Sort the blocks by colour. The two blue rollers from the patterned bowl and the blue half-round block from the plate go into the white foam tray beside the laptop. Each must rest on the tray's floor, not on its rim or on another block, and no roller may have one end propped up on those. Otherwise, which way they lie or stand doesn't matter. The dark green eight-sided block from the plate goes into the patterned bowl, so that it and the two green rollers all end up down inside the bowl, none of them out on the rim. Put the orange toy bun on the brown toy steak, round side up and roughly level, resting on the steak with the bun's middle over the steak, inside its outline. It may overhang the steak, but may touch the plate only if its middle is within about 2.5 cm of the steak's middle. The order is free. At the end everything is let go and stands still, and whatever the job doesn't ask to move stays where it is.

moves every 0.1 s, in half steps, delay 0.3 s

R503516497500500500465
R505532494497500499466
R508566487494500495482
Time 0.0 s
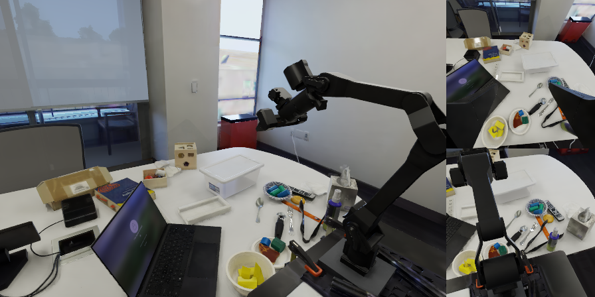C520 R539551439454563562580500560087

R514590483494500495500
R516614478491500492500
R518620478489500491500
R518622476486500490500
R519622475486500490500
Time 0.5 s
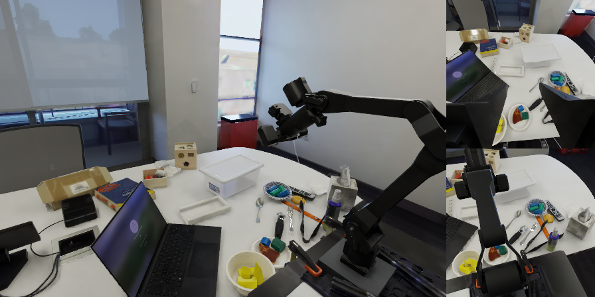C520 R541566436456567559580499560053

R519622475486500490500
R518622478484498490500
R518622478487498492500
R518624476487500492500
R516616476489500493500
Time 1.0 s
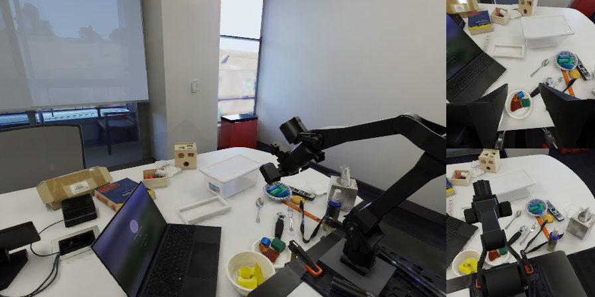C520 R546597430462577551580499560052

R514606479492500494500
R510576486494500495500
R507550489
R503522497
R502506499
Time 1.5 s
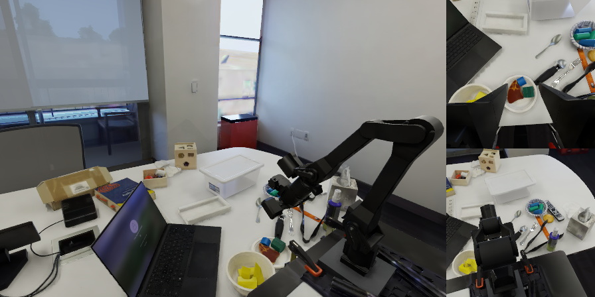C520 R550625424467584543579500561052

hold
hold
hold
hold
R495512504494496494500
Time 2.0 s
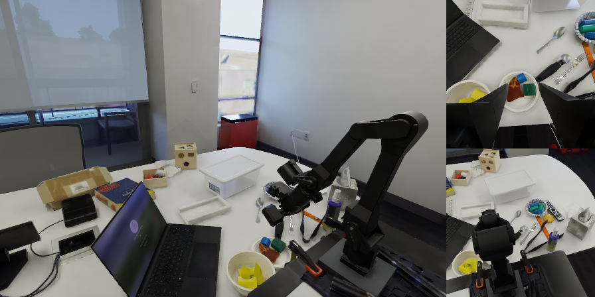C520 R551629423468585542579500561052

R490526507490490486500
R487540512477482474500
R483550514467474462500
R482554516464472457500
R486556515463472455500
R488544514473478467500
R490536509481486479500
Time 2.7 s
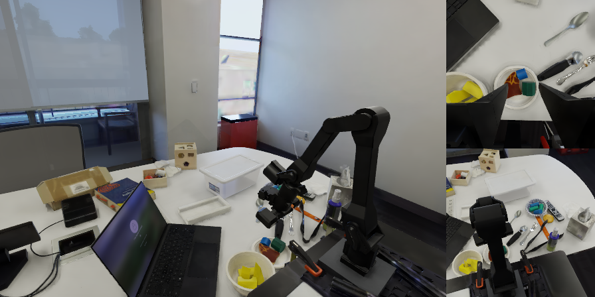C520 R548638426482596522570496571052

R495520506491494490500
R498506501
hold
hold
R506510498510500505500
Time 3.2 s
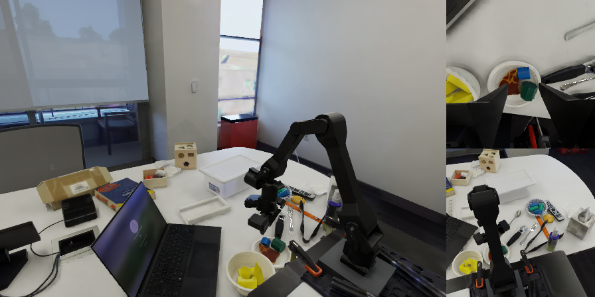C520 R546646429501600503559497581052

R510520497519498509500
R508540500524498511500
R504552505527498513500
R502546506517500507500
R500534506
R497524505
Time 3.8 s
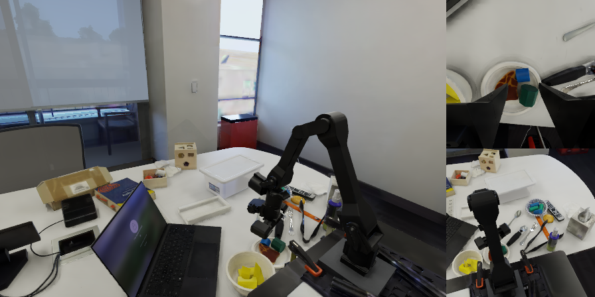C520 R547652428495599516558490581052

R499520503
R499510503
hold
hold
hold
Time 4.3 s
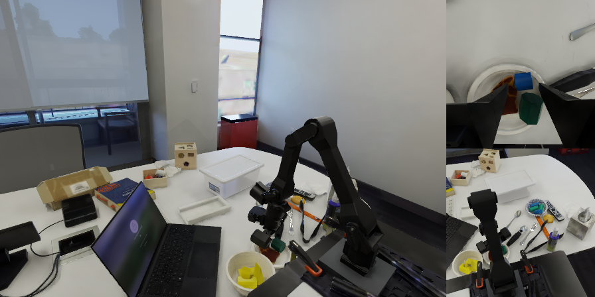C520 R547659429493598520558487580052

R500500500500498500492
R500500500500500500492
R500500500498500501484
R500500500498500501484
R500500500500500500484
R498500501500500500486
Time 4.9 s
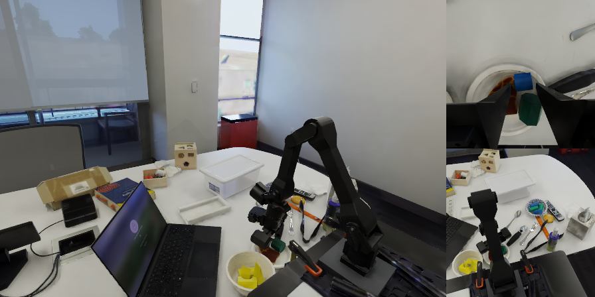C520 R547659429493598520558487580039

R500500500500500500486
R500500500500500500496
R502500499500500500493
hold
hold
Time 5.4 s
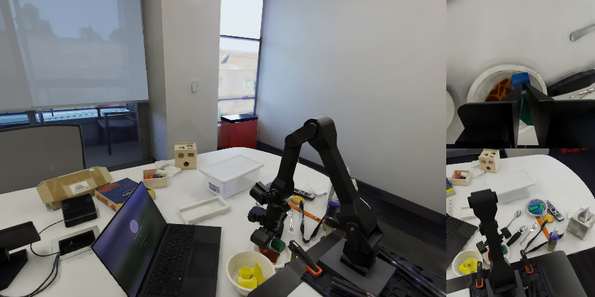C520 R547659429493598520558488580004

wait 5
R500488500
R500474500
R491448511
R483430520501502502500
R452432555505514509500
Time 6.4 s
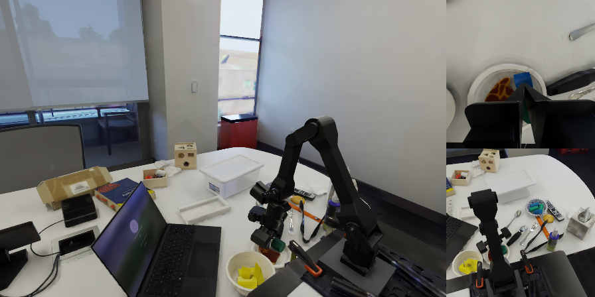C520 R547658429493598520558488580000

R431448580508524512500
R413462598510532518500
R412476601510534518500
R411486603510536520500
R409490604512536519500
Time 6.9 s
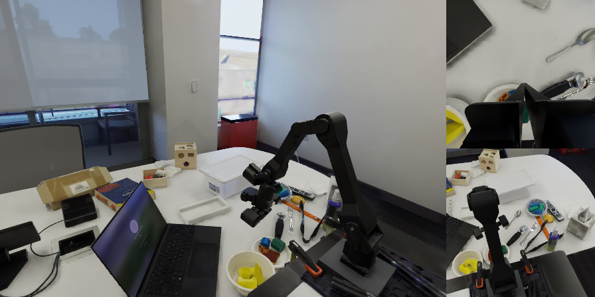C520 R537644442490596525567489573000

R409498604512536519500
R411504603510536518500
R415510598509530516500
R422512591508524512500
R441510566505516509500
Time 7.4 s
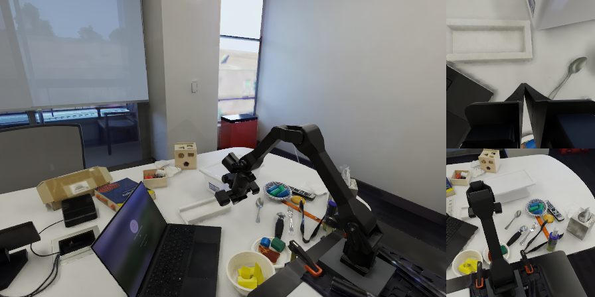C520 R514643467485591538588495548000

R459508544502510506500
R481504519
R495502506
hold
hold
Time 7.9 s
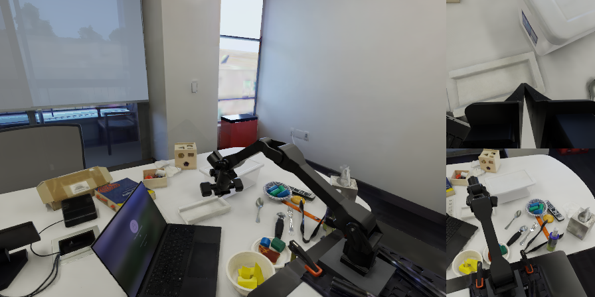C520 R500647484484588544594500533000

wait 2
R510498486499496498540
R523500472499494496540
R547500443496484493539
R566502421492474488517
R579502404488464483500
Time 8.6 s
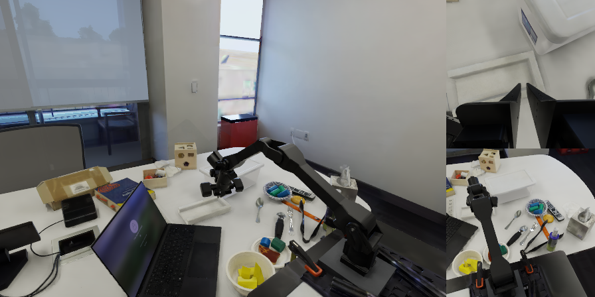C520 R501647483485589544594500533020

R584504399487458479500
R587502396487454477500
R585504396485454478500
R587506396485454478500
R587506396485456478500
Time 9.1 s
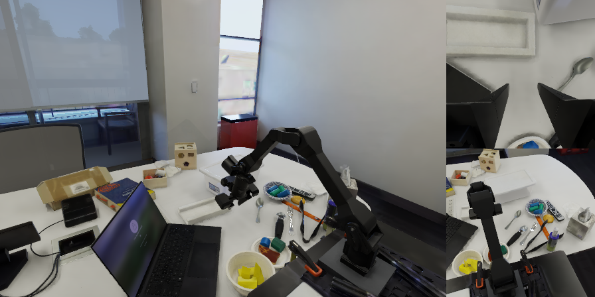C520 R519646462486594532581492558048

R582508401488462481500
R577510409491468484500
R556508432495480491500
R538504455496488495500
R515500481
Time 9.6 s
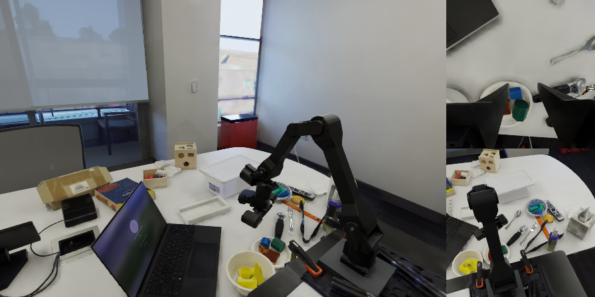C520 R541647437495599516553489584048

R505500494
hold
hold
R499512498504494499491
R499526498508488498491
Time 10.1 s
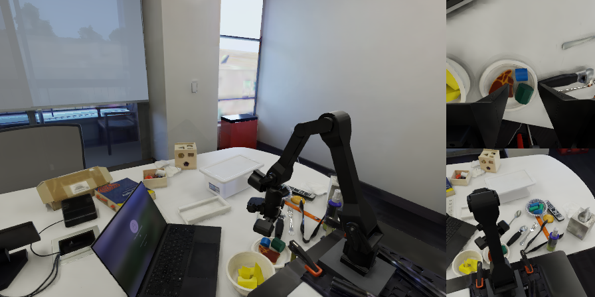C520 R547647429497599513546490588048

R500546500506488498500
R502556506503492497500
R500546506
R499530504
R499520504
R499520504
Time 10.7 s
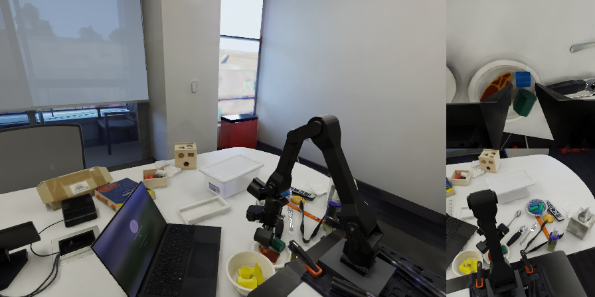C520 R547656429497599517539486591039

R501512502
hold
hold
hold
R500500500500500500492
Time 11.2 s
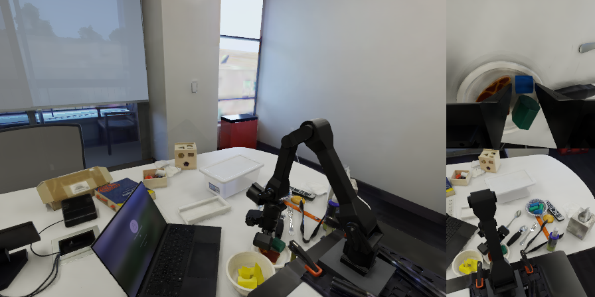C520 R547661430497599517539486591039

R500500500500500500492
R500500500500500500484
R500500500500500500484
R500500500500500500484
R500500500500500500485
R500500500500500500492
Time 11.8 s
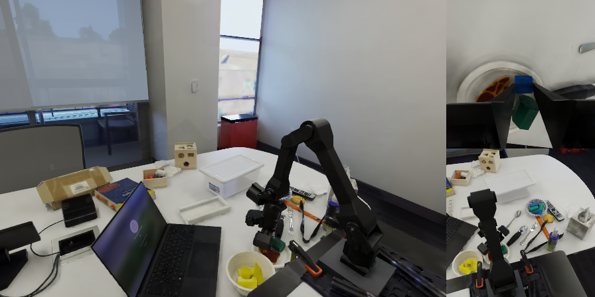C520 R547661430497599517539486591026

R500500500500500500492
R500500500500500500492
hold
hold
hold
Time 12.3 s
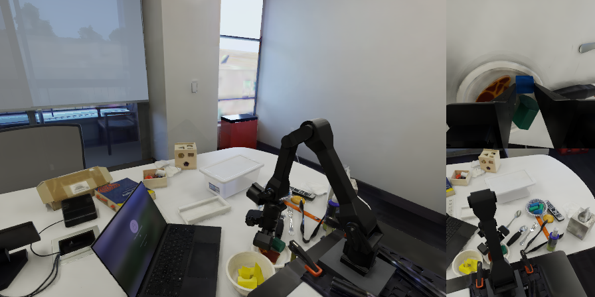C520 R547661430497599517539486591024

R500486500
R500472500
R493448511
R483428520501502502490
R456432553503508510490
R436446576503514516490
R417460597505520522490
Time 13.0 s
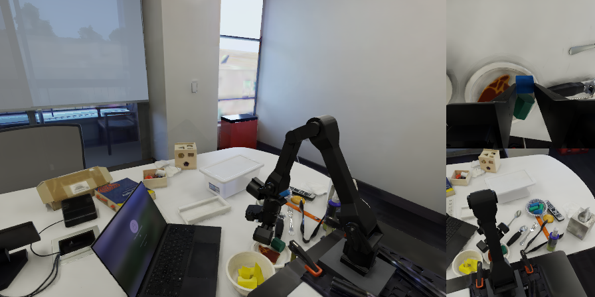C520 R546654431497599517539486591024

R416472599503522522490
R415484604503524524490
R415492604504522526490
R413498604504522526490
R413504604503522524490
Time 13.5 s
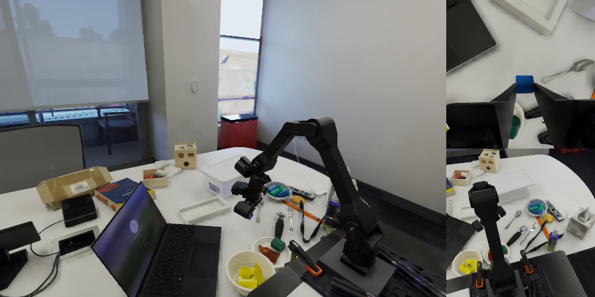C520 R528643452486597521553489584024

R417510597504520520490
R423514591503516516490
R445512565501510510490
R464508545500506506490
R483504520
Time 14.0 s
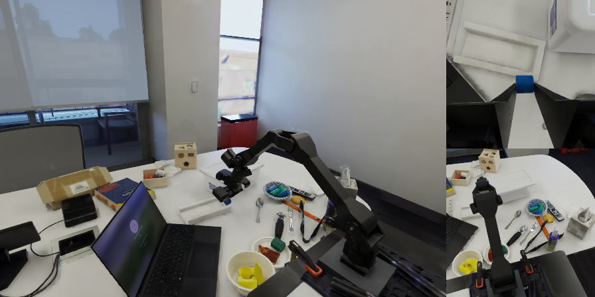C520 R507646478472592529569498572024

R494502508
R500502500
hold
hold
hold
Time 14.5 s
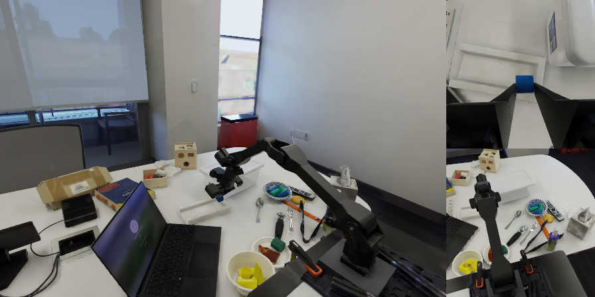C520 R501648485470590530572501569024

R495508506503498501490
R490516514505498503490
R485532519507496502490
R481542520508496504490
R487536512
R495526506
R499516503
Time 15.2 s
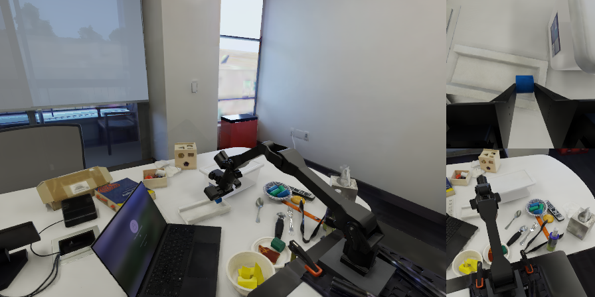C520 R499651487468589532571500570024

R496512501
R498508501
hold
hold
hold
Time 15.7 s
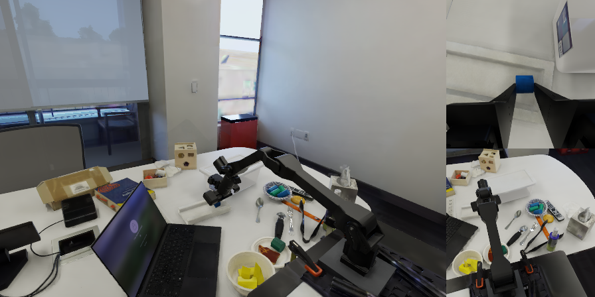C520 R497658489467588534570500571024

R500502500499500498526
R502502499500500500526
R502502499500500500517
hold
R501482497
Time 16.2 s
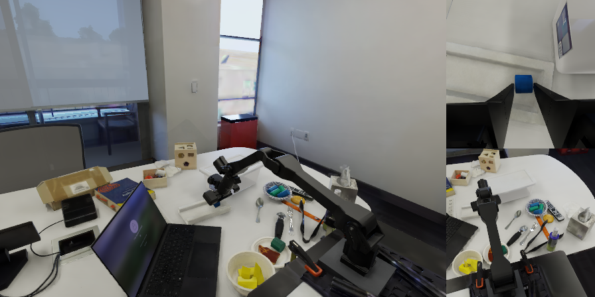C520 R497658489467588533571500571042

R506470494
R522450491
R538434494500502500500
R574450508500512500500
R602470525500520500500
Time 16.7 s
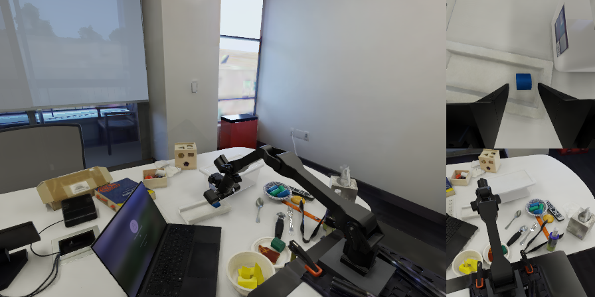C520 R499654488467588533570500571049

R620486536500528500500
R625490539498530501500
R626486541500534500500
R626488541500536500500
R626490541498538501500
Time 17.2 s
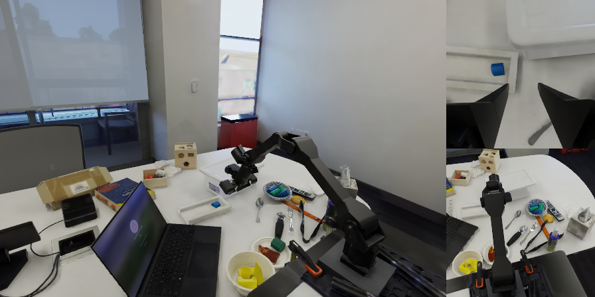C520 R517645492471588536578500563049

R626488541498538501500
R627486538498536501500
R627488538500536500500
R618490537500530500500
R610488537500524500500
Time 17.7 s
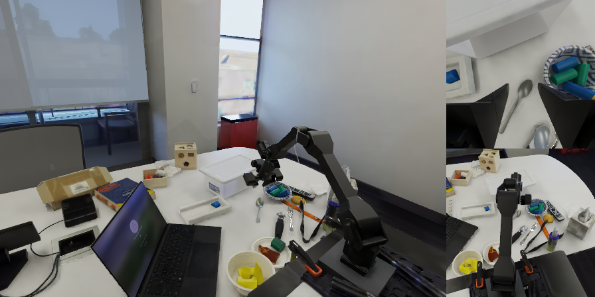C520 R551642503484589543595501533049

R579494526500514500500
R555496516500508500500
R523500506
R505498503
hold
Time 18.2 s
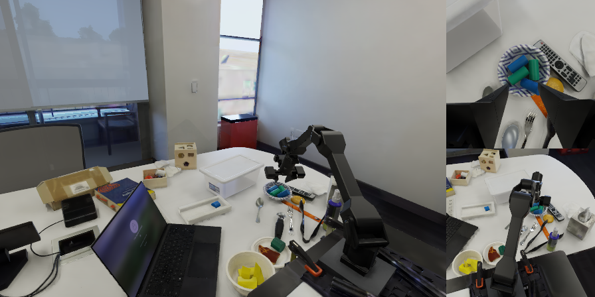C520 R577639511495589546599500511049

hold
hold
hold
hold
R498506507502490499520
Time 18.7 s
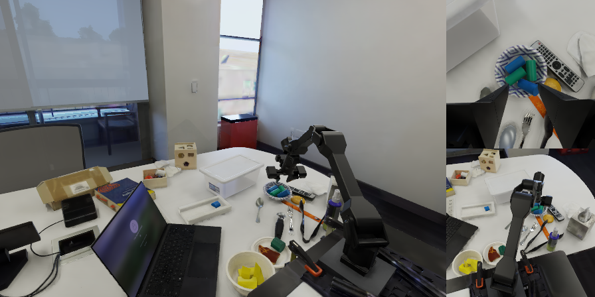C520 R578639511495589545599500511049

R496512514506480500520
R494516523515460500509
R489520526521444500500
R490522528525436501500
R489522526525436501500
R493516523517454501500
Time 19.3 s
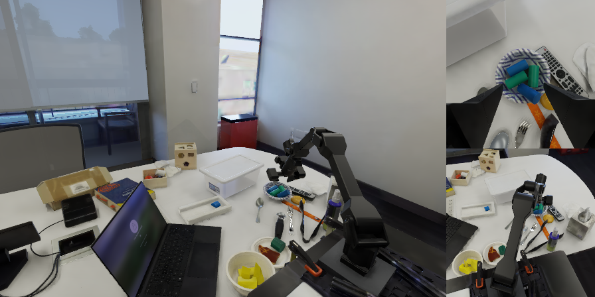C520 R578642515485586549595500530069

R493514519511468501500
R495504512506486500500
R499502503
hold
hold
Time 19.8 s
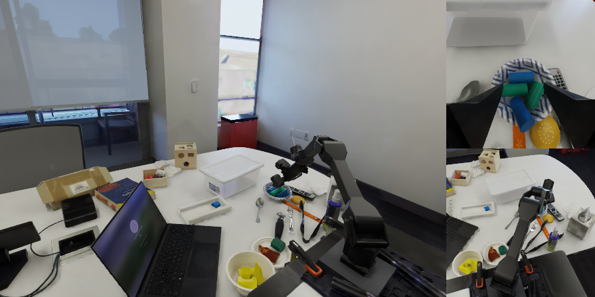C520 R576647520463578551576494565069

hold
hold
R494508508500500500505
R488518514500500500505
R482530522
R479538527
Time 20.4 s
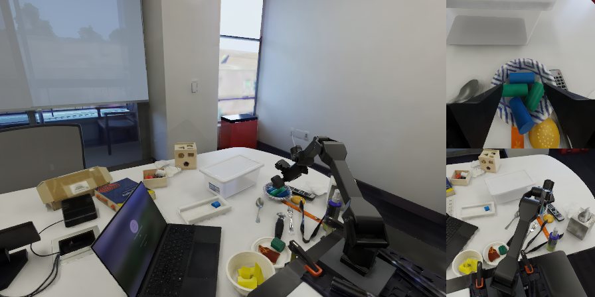C520 R576648520463578551575493566070

R486532523
R490520516
R493516511
R495514510
R498508507
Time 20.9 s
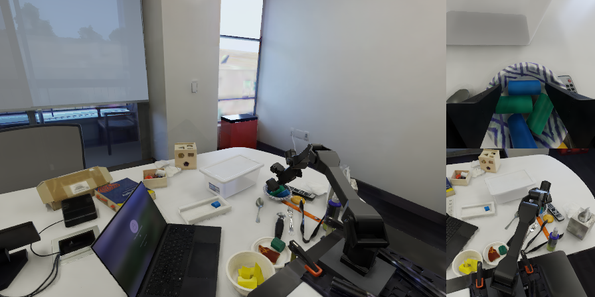C520 R572655525462578551575493566074

hold
hold
hold
hold
R502500499501500502492
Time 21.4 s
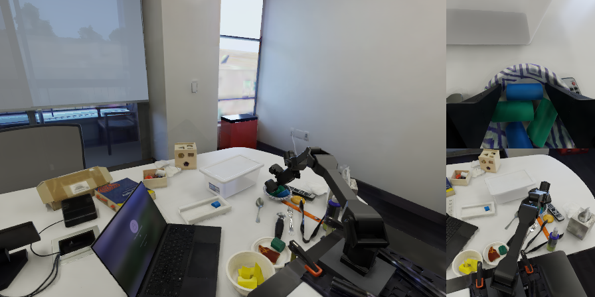C520 R571657527462578551575493566074

R499500498500500500492
R502502499500500500484
R498498501500500500484
R501496502502500499484
R500500500500500500484
R496490501500500500484
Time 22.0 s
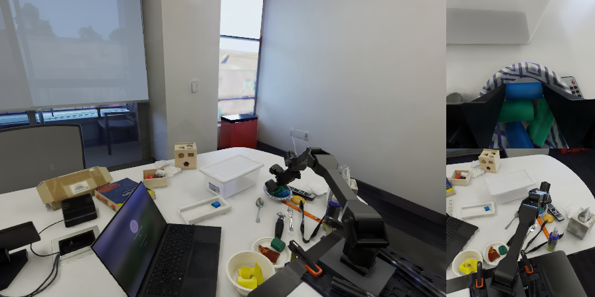C520 R571657527463578551575493566057

R491476505500500500492
R489448505500500500492
R490422507500500500492
R478424496
R466436483
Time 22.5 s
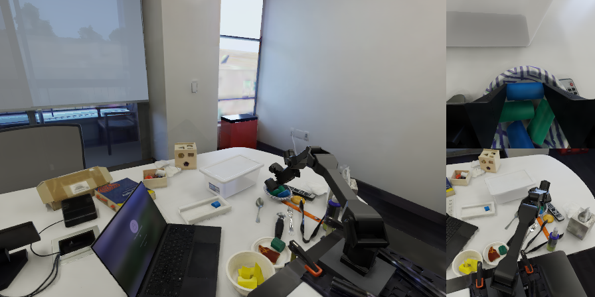C520 R570654527463578551575494566055

R433472460
R408494445498498501490
R392506435497498503490
R387506433
R389504434496498501490
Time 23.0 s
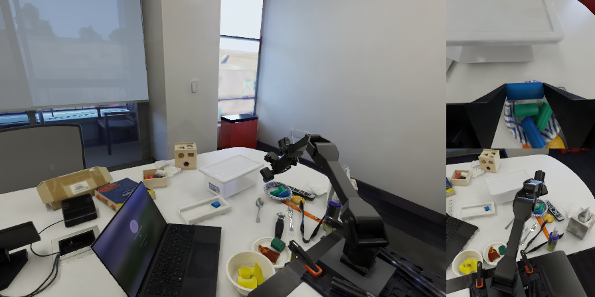C520 R560640523463578551575493566055

R390502436
R389504434496498501490
R387506434497498503490
R389506432497498503490
R387504434497498503490
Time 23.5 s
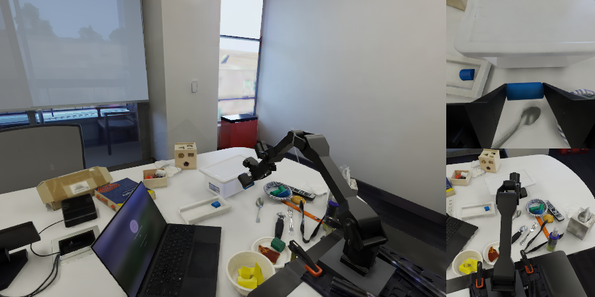C520 R532641506461579548574496567054

R387504434
R387506434496498501490
R391514433
R390514436497498503490
R395518438
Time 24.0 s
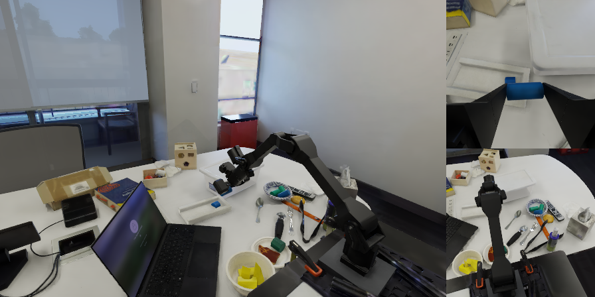C520 R504642490459579545573499569054

R403518444498498501490
R430516457
R456512474
R481506491
R495504497
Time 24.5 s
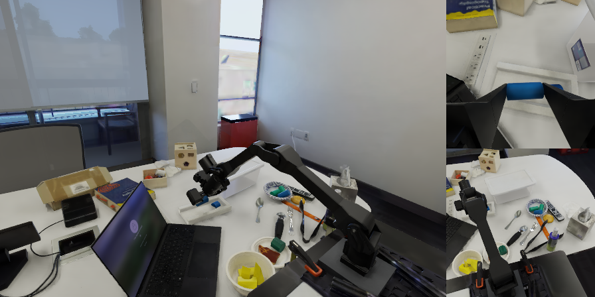C520 R478646475457580543571501570054

hold
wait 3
R497510505502502499490
R492520509
R488534510504504501490
R488544510506504500490
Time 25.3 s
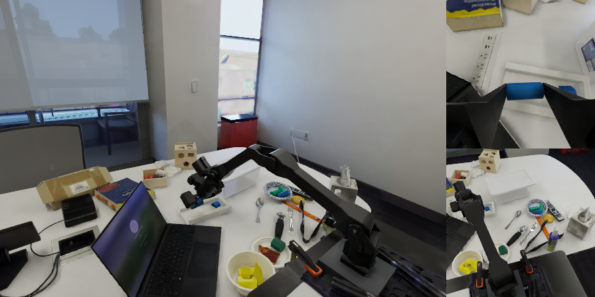C520 R474648473457580543571500570054

R491536505
R495522504
R497512503
R498514501
R497510499
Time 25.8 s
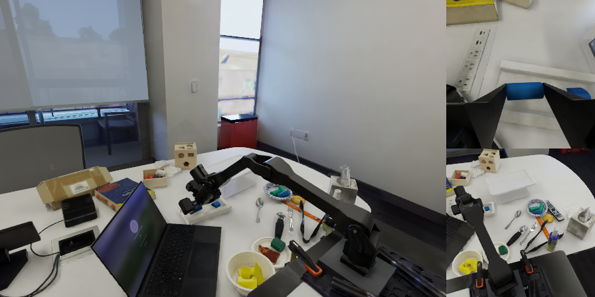C520 R472656475459578547573498568054

hold
hold
hold
hold
R500498500498500501517
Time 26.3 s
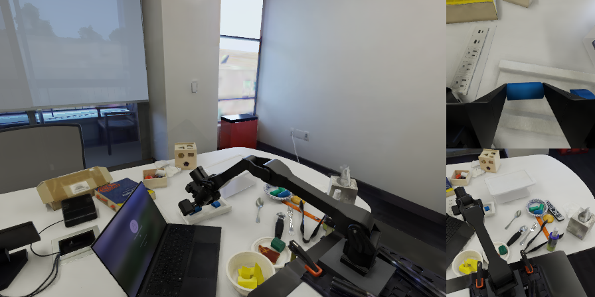C520 R472658475459578547573498568054

R500498500498500501517
R499502498499498498512
hold
R505486494
R512474490
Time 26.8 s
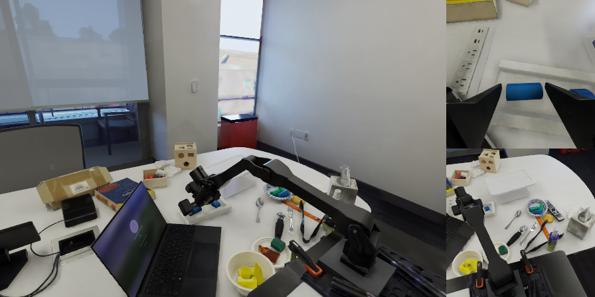C520 R472657475459578547573498568072

R529454487
R542438487501498497500
R578458507500494487500
R606480524502488479500
R626496536501482468500
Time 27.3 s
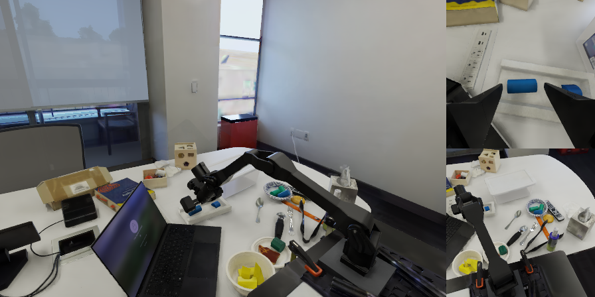C520 R476651473459579546573497568071

R629498537501480464500
R627496538500476460500
R629498537502476458500
R630498539503474455500
R630498539502474453500
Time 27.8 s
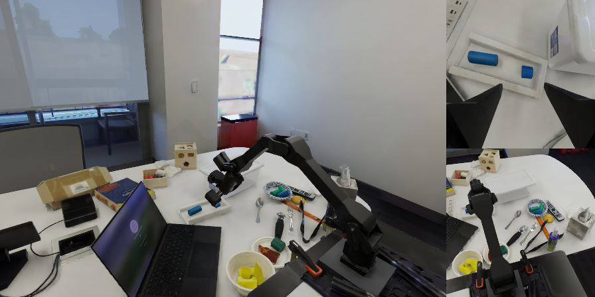C520 R503646480472586542561482577071

R631498539502474451500
R630496539502472453500
R630496539503474455500
R630496539503474455500
R630496539502476458500
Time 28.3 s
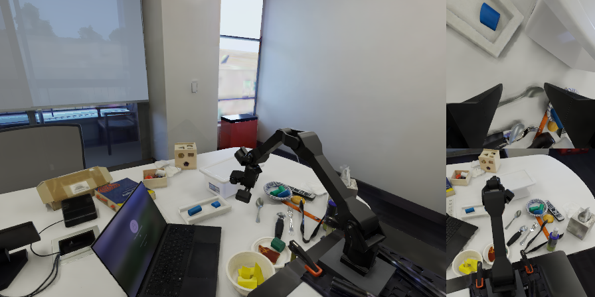C520 R535645489497592539531464588071

R630496541500478460500
R623496539500482466500
R616496537502484472500
R583498524501490483500
R553498517501494489500
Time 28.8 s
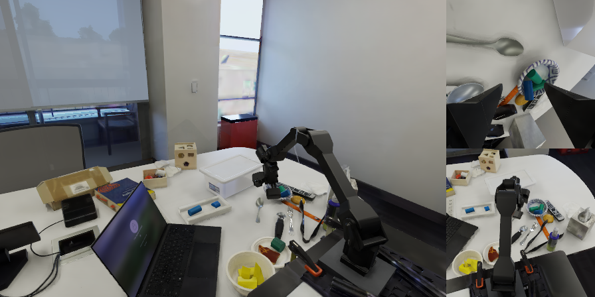C520 R568644499521588542497458591071

R523500506
R507502502
R500502500
hold
hold
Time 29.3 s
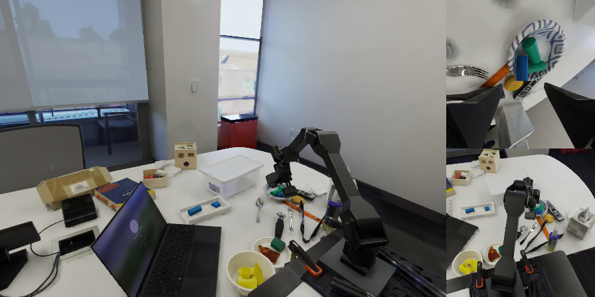C520 R583644504528585544486458590071

hold
hold
R507508508495504506475
R514518512490508514475
R521532521492510513488
R518544526495506510509
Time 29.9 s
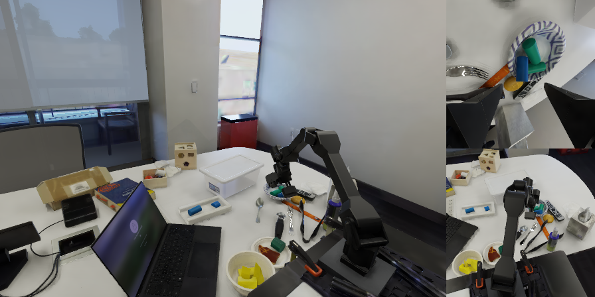C520 R583644504528586544486459590064

R514540519497504505500
R508528512
R505518509
R503514510
R502508506
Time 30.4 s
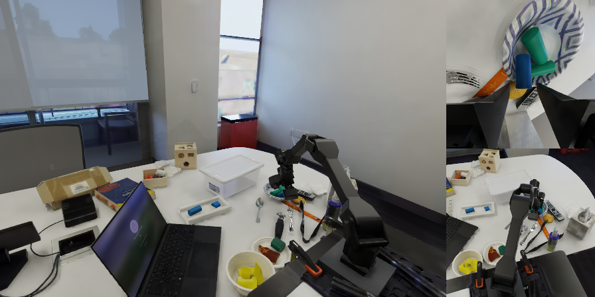C520 R587652509523590537495463593045

R501504502
hold
hold
hold
R500500500500498500492
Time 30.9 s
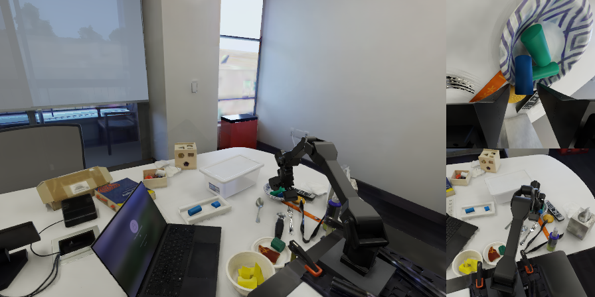C520 R588655510523590537496462593045

R500500500500498500492
R500500500498500501484
R502498499500500500484
R500500500500500500484
R500502500500500500484
R501486502500500500485
R500476500500500500492
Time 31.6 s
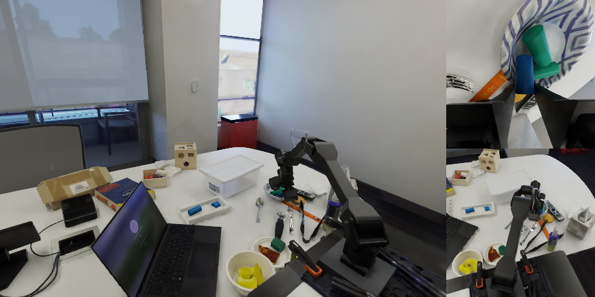C520 R588655510523590537495463593026

R491456497500500500492
R483440493500500500492
R452454481498506507490
R422472472497512516490
R398490462495518525490
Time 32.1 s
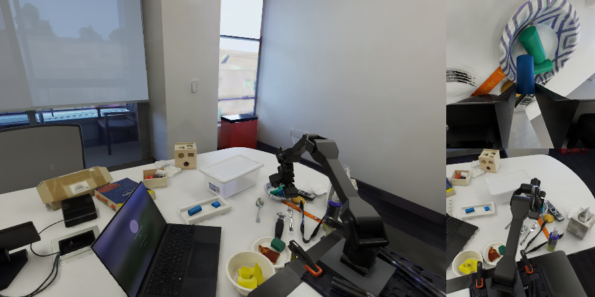C520 R587649510522590537495463593024

R387496460492520530490
R383500459492524534490
R381498460492526536490
R380498458493528538490
R382496457492528540490
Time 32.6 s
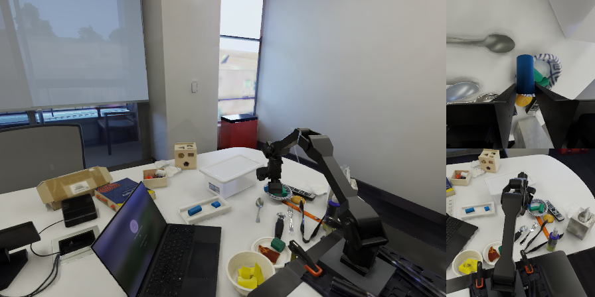C520 R565644502512594532514467593024

R383498459490528541490
R383500459490530541490
R380500458492530540490
R382506457491528538490
R383510459492526536490
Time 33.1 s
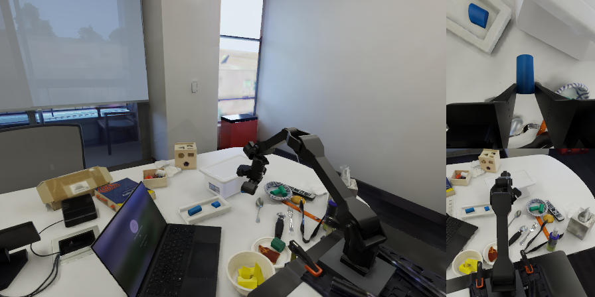C520 R536643492487596525545483587024

R383516461494524533490
R394524464494520527490
R401528466494516523490
R430520478497510516490
R454514487499506509490
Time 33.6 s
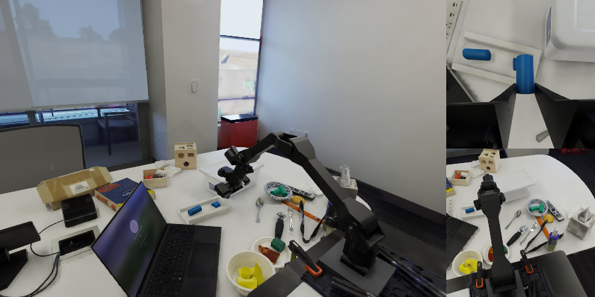C520 R506646482465590526567505574024

R482506495
R493502498
hold
hold
hold
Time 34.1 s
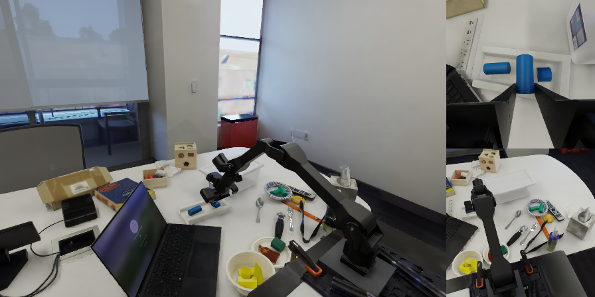C520 R493650477458587527571513569024

hold
R490516503499508496490
R481532508500514492490
R483542507500510494490
R489544504
R495532504
R499522503
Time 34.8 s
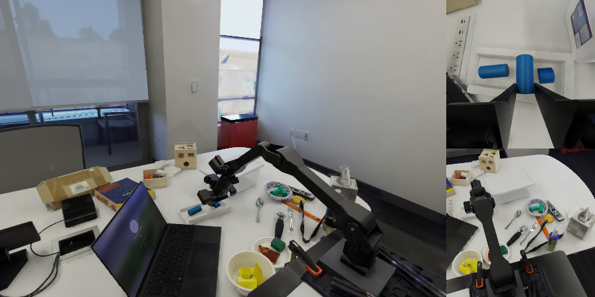C520 R491654478462588529575511565024

R501510502
hold
hold
hold
hold
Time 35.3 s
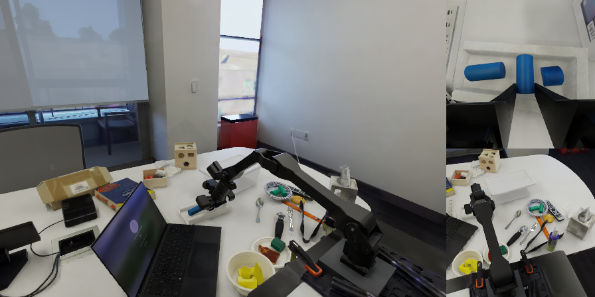C520 R490660479463588530576510564024

R499502498499502498531
R500500500500502500531
R498498501500500500521
hold
R504486499
R506474494
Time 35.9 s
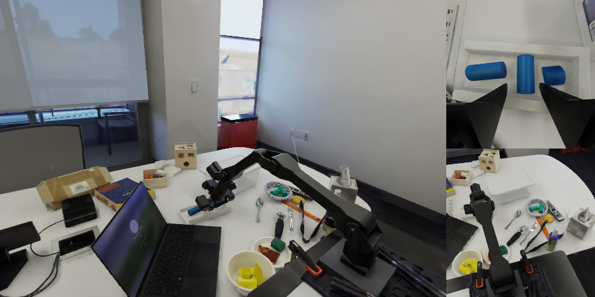C520 R490660479463588530576510564055

R520452483
R532434475499498498500
R557448455501476491500
R575468439503456484500
R586490432504440478500
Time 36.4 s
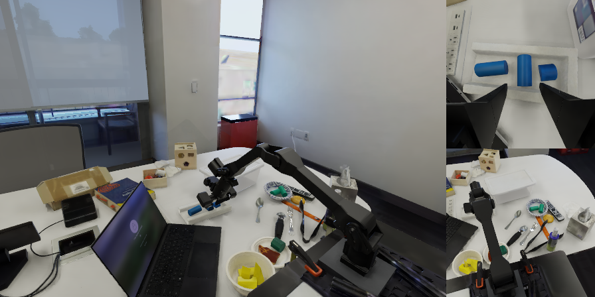C520 R493654477464588529576510564055

R584494432504436478500
R586498432504434478500
R589500428503434476500
R589502430505434475500
R587504431505434475500
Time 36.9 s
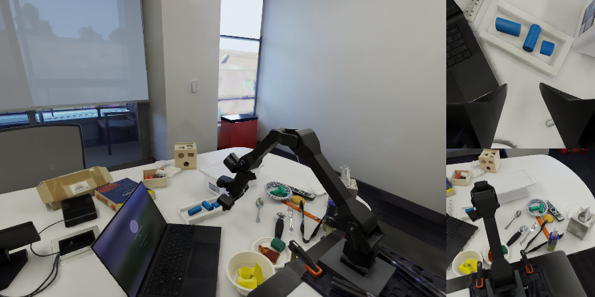C520 R512646462467593516542500591055

R584506432503432476500
R580504435503434476500
R586506433504434478500
R592510432505434475500
R590512432504442478500
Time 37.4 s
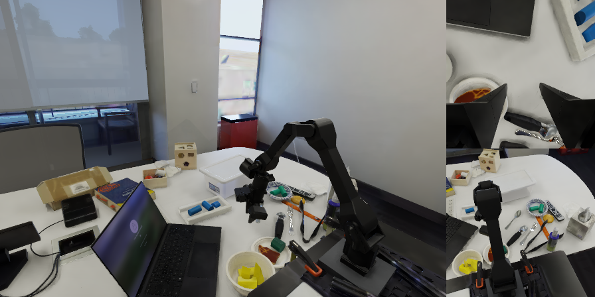C520 R533646445481598502484495599055

R585512436503450482500
R562510451503468489500
R542506468502480493500
R517502486501492497500
R507500496
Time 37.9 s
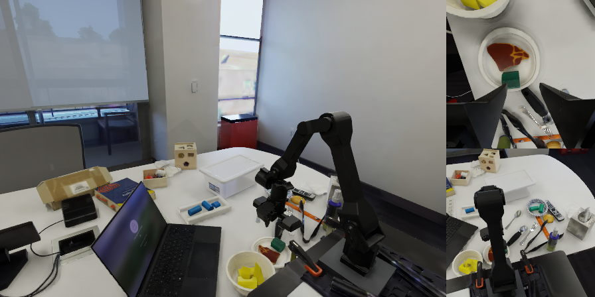C520 R554648428498600498438500579055

R500500500
hold
R498508501508502491500
R497516499514502483500
R497534499517502480500
R499548498516500483500
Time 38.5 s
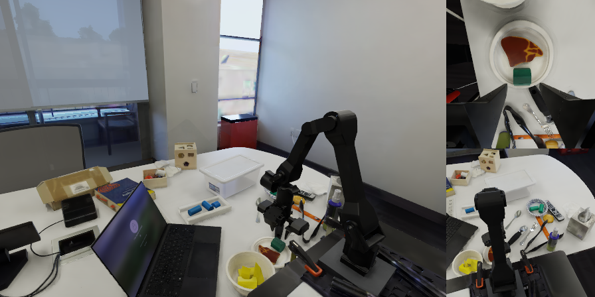C520 R558648426500600500433500574055

R503544501509500489500
R505532503
R504522505
R504518501
R501510502
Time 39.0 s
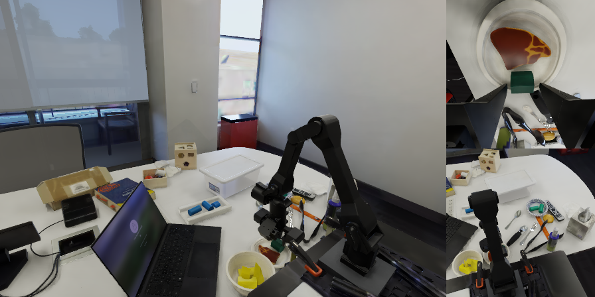C520 R558657426513599511434500575055

R502506499
hold
hold
hold
hold
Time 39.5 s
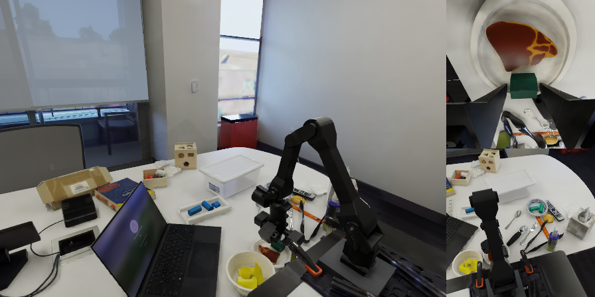C520 R559660426513599511434501575055

R500500500500500500492
R499500498500500500492
R500500500500500500484
R500500500500500500492
R498500501501500502484
R498500501501500502492
R500498500500502500484
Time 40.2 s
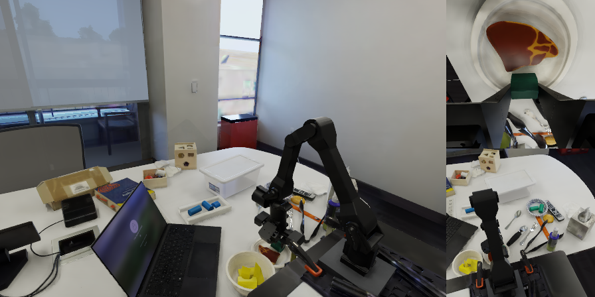C520 R559660426513599511434501575038

R500500500500500500484
R501500502500500500492
R500500500500500500492
R500500500500500500492
hold
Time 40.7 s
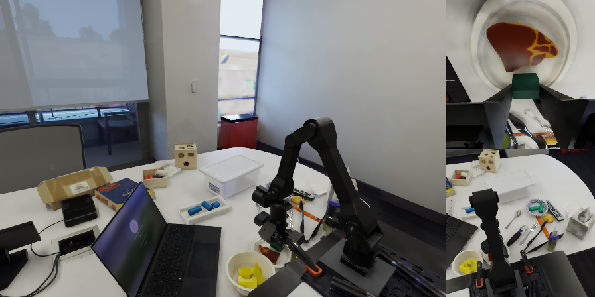C520 R558660426513599511434500575035

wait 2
R500488500
R500476500
R502454508500502500490
R503436518
R511438549502522514490
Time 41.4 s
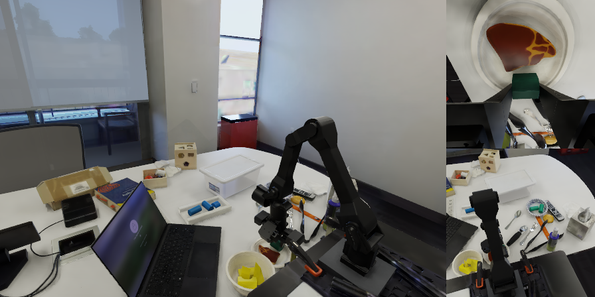C520 R558659426512599511434500575035

R517448576504542526490
R518464586506554532490
R516474579506558534490
R517482581506560534490
R517486583505560536490
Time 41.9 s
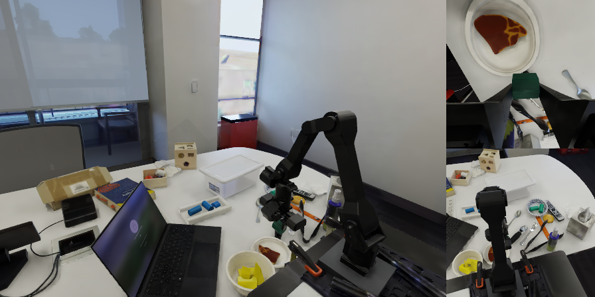C520 R561646437504599511450493586035

R519488588505558536490
R520488592505558536490
R520490592504560534490
R518492586504560534490
R518494585505560536490
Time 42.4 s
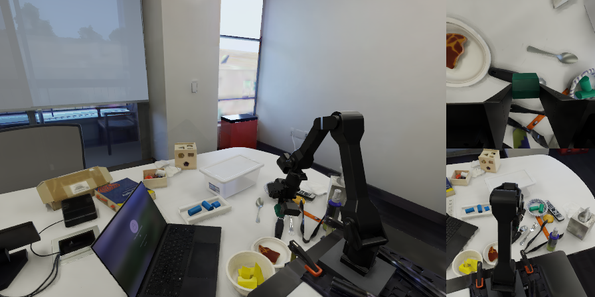C520 R566642458482596520504481598035

R520494584507558536490
R522490590507558536490
R523490593504560534490
R521492596504554532490
R522492598504548528490
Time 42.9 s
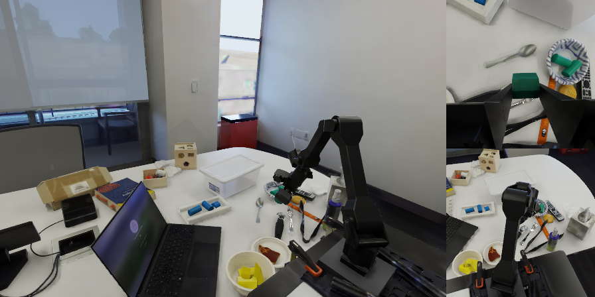C520 R570641479470587538558485580035

R519494574504532520490
R514496550502520512490
R505500522499508504490
R500500506
R499500498
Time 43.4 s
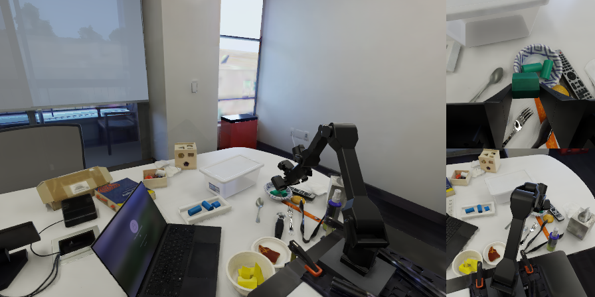C520 R575640501469579553587500550035

hold
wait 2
R499502517
R496504533
R491506559
R489508579
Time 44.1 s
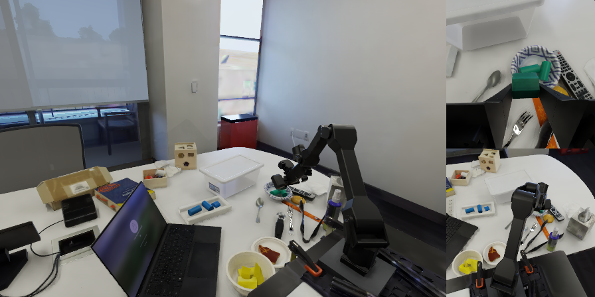C520 R576640503470579554588501548035

R487514588502500499490
R487518588
R487542567
R490560549
R495558525
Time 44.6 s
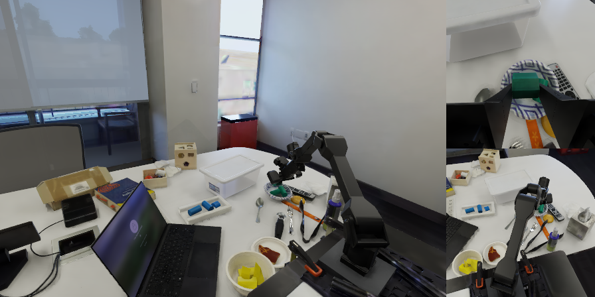C520 R573643520470578554587500548035

R499544509
R499524504
R497516505
R499508503
hold
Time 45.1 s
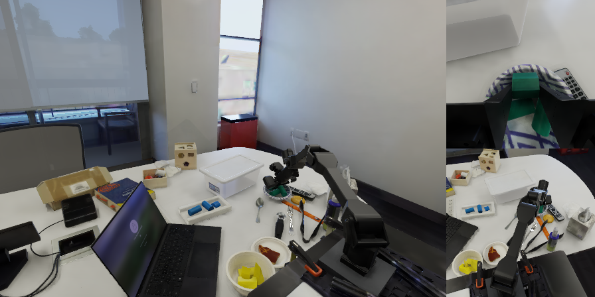C520 R572656528470579554587500549035

hold
hold
R500500500500500500516
R497498499500500500516
R500498500500500500512
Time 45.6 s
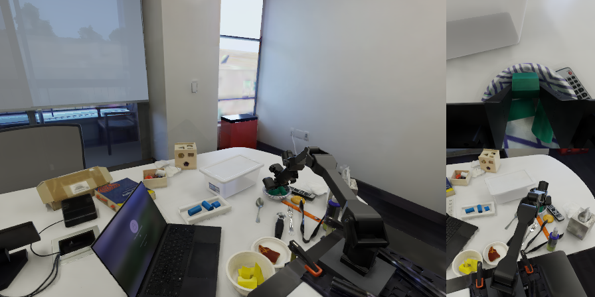C520 R572657528470578554587500549035

hold
R503488497
R505480488
R516460476
R526442469
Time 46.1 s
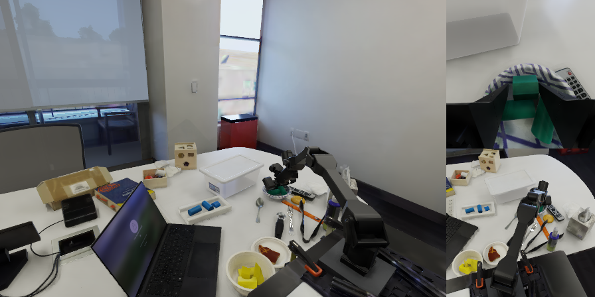C520 R572657528470579554587500548050

R552456452495510497500
R575476439488522495500
R591502430479532494500
R598514430477538493500
R589526437479534494500
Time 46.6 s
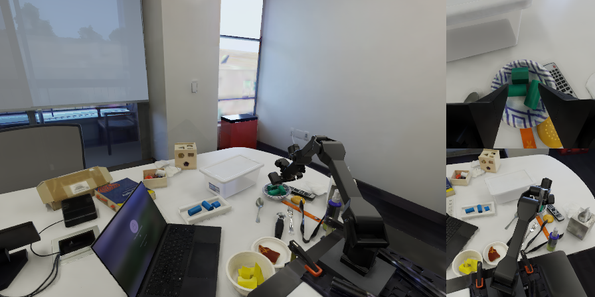C520 R579647520472580553589501545050

R578536442482528495500
R555532460488518495500
R534524475493510498500
R514510490
R505504496
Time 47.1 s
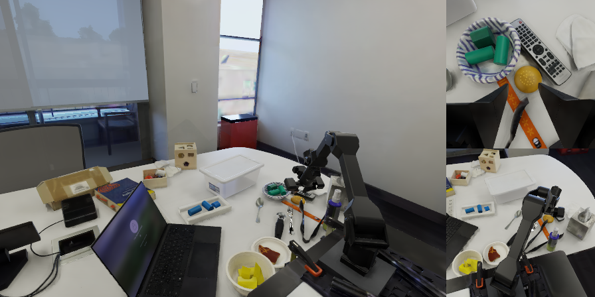C520 R600651504491589544598501519050

hold
hold
hold
hold
R497510505500500500536
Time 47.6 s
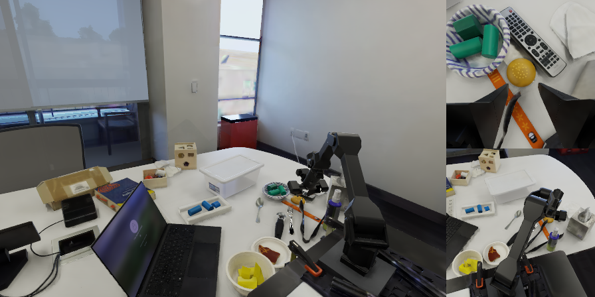C520 R604653503493590543599500516050

R495522512500502500536
R494536521500500500521
R496544526
R496536520
R498524513
R500518508
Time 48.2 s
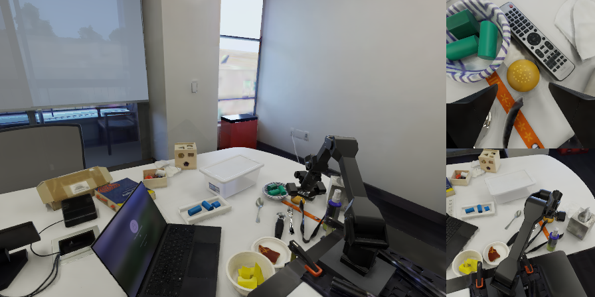C520 R602659505492590543599501516086

R499514511
R499508504
hold
hold
hold
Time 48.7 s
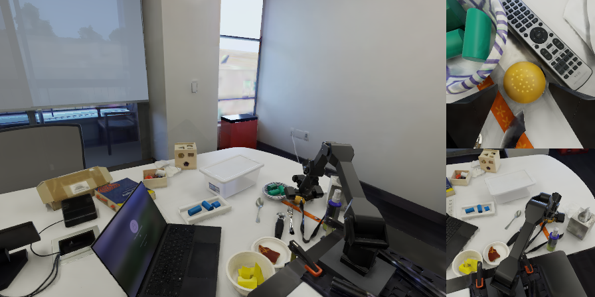C520 R602664508492590543599501516086

R503500501500502500492
R503500501500502500492
R500500500500500500484
R498500501500500500492
R500500500500500500484
R500500500500500500492
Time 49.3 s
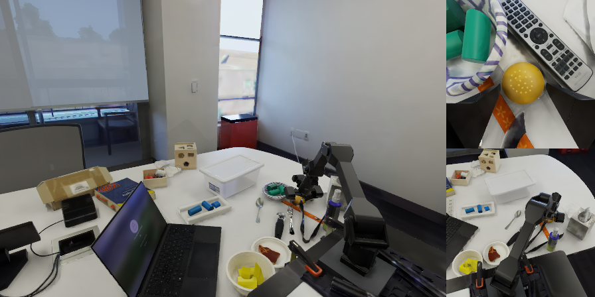C520 R602665508493590543599501516078

R498490492500500500484
R495482483500500500484
R492454480500500500492
R493426483500500500492
R480422462500492500492
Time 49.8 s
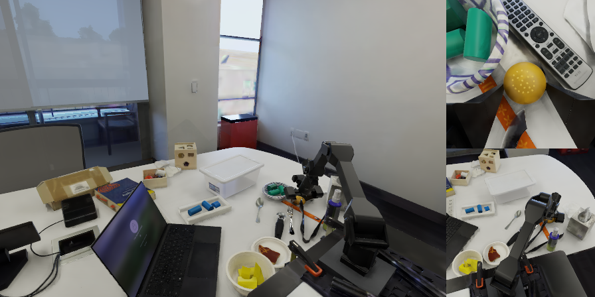C520 R601664507493590542599501516066

R470434436500484500490
R456456407498468501490
R447466391498454501490
R442480382497448499490
R440488382497450499490
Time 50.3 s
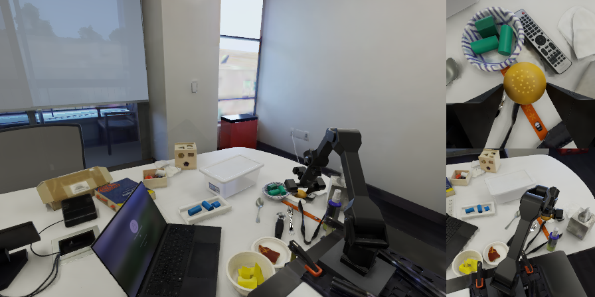C520 R597648496490591541597501523066

R440498380496450501490
R442500380496448501490
R442502382498446501490
R442502382498444501490
R442508380498446501490
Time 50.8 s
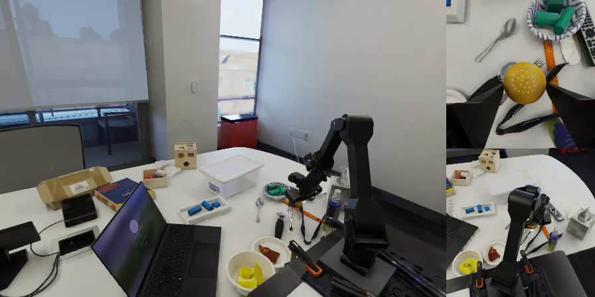C520 R583643467473591530579503562066

R444508381498450501490
R448512386498460501490
R451512396498466501490
R464510423500478500490
R476506451500486500490
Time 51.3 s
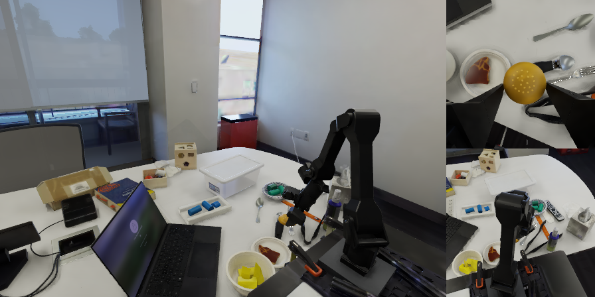C520 R569644437462592513543505590066

R490502480
R496500493
hold
hold
hold
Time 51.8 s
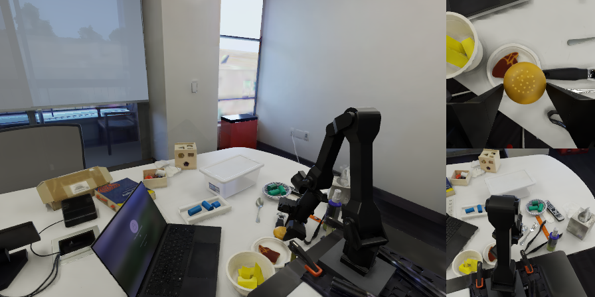C520 R562646423460592506529506595066

hold
R489504491
R478508484500498500490
R459516469500490500490
R445522458498486501490
R450540461498488501490
R462556472
R480548489
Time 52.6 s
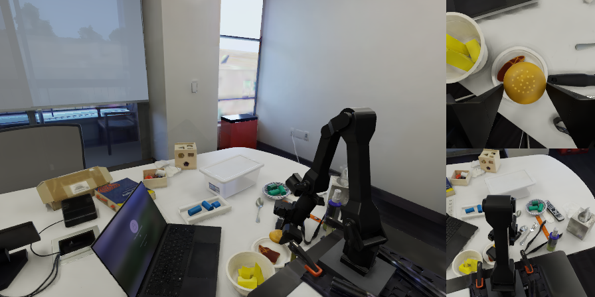C520 R557648419460592505525506597066

R492534496
R499522503
R500518500
R498508501
hold
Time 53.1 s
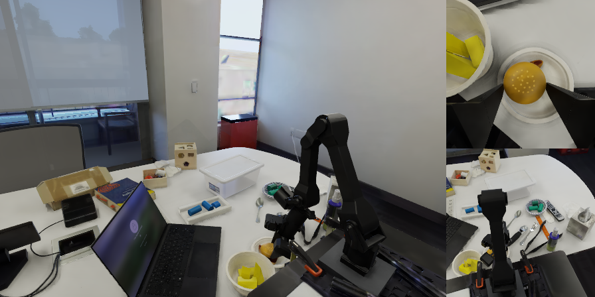C520 R550658414460592503522507597066

hold
hold
R501500502500498500518
R500500500500498500518
R498500501501500502512
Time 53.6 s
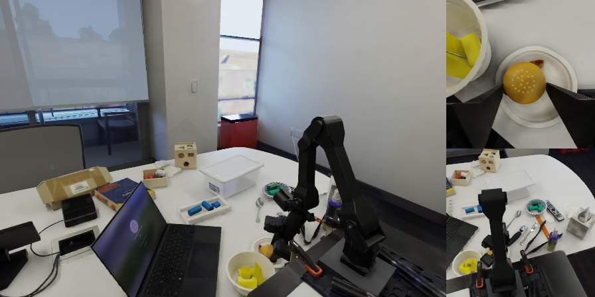C520 R550660414460592503522506597066

hold
R504486499
R508474500
R512448498
R516426497
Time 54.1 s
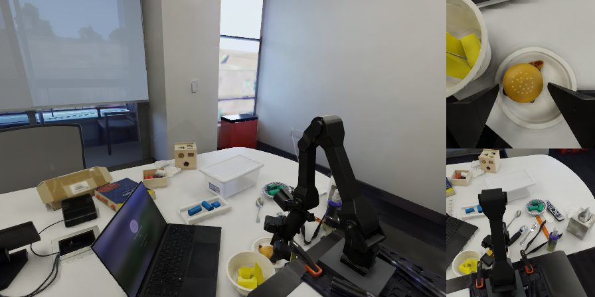C520 R550659415459591503522506597083

R514410498
R510406497
R503426501
R503450501
R501476502
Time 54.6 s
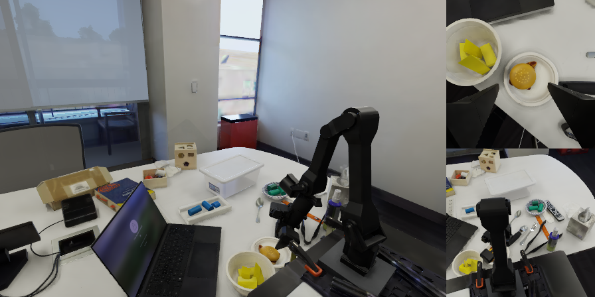C520 R553643414460591503522507597083

R498492501
hold
hold
hold
hold
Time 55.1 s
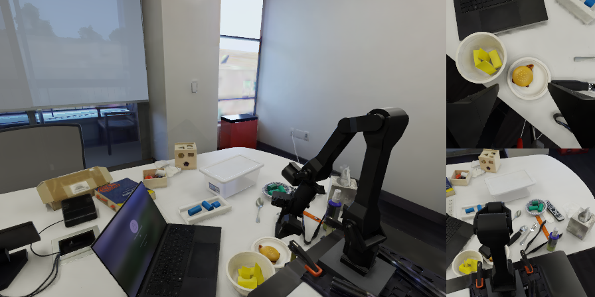C520 R553634414459591503522507597083

hold
hold
hold
hold
hold
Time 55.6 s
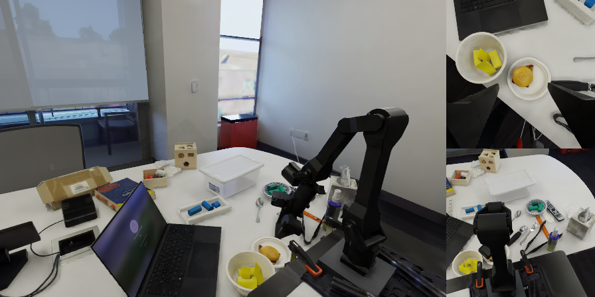C520 R553634414459591503522506597083

hold
hold
hold
hold
hold
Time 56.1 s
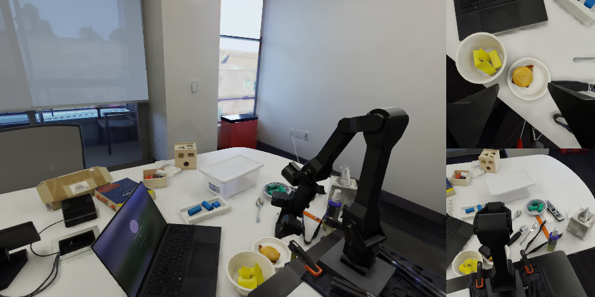C520 R553634414459591503522506597083

done
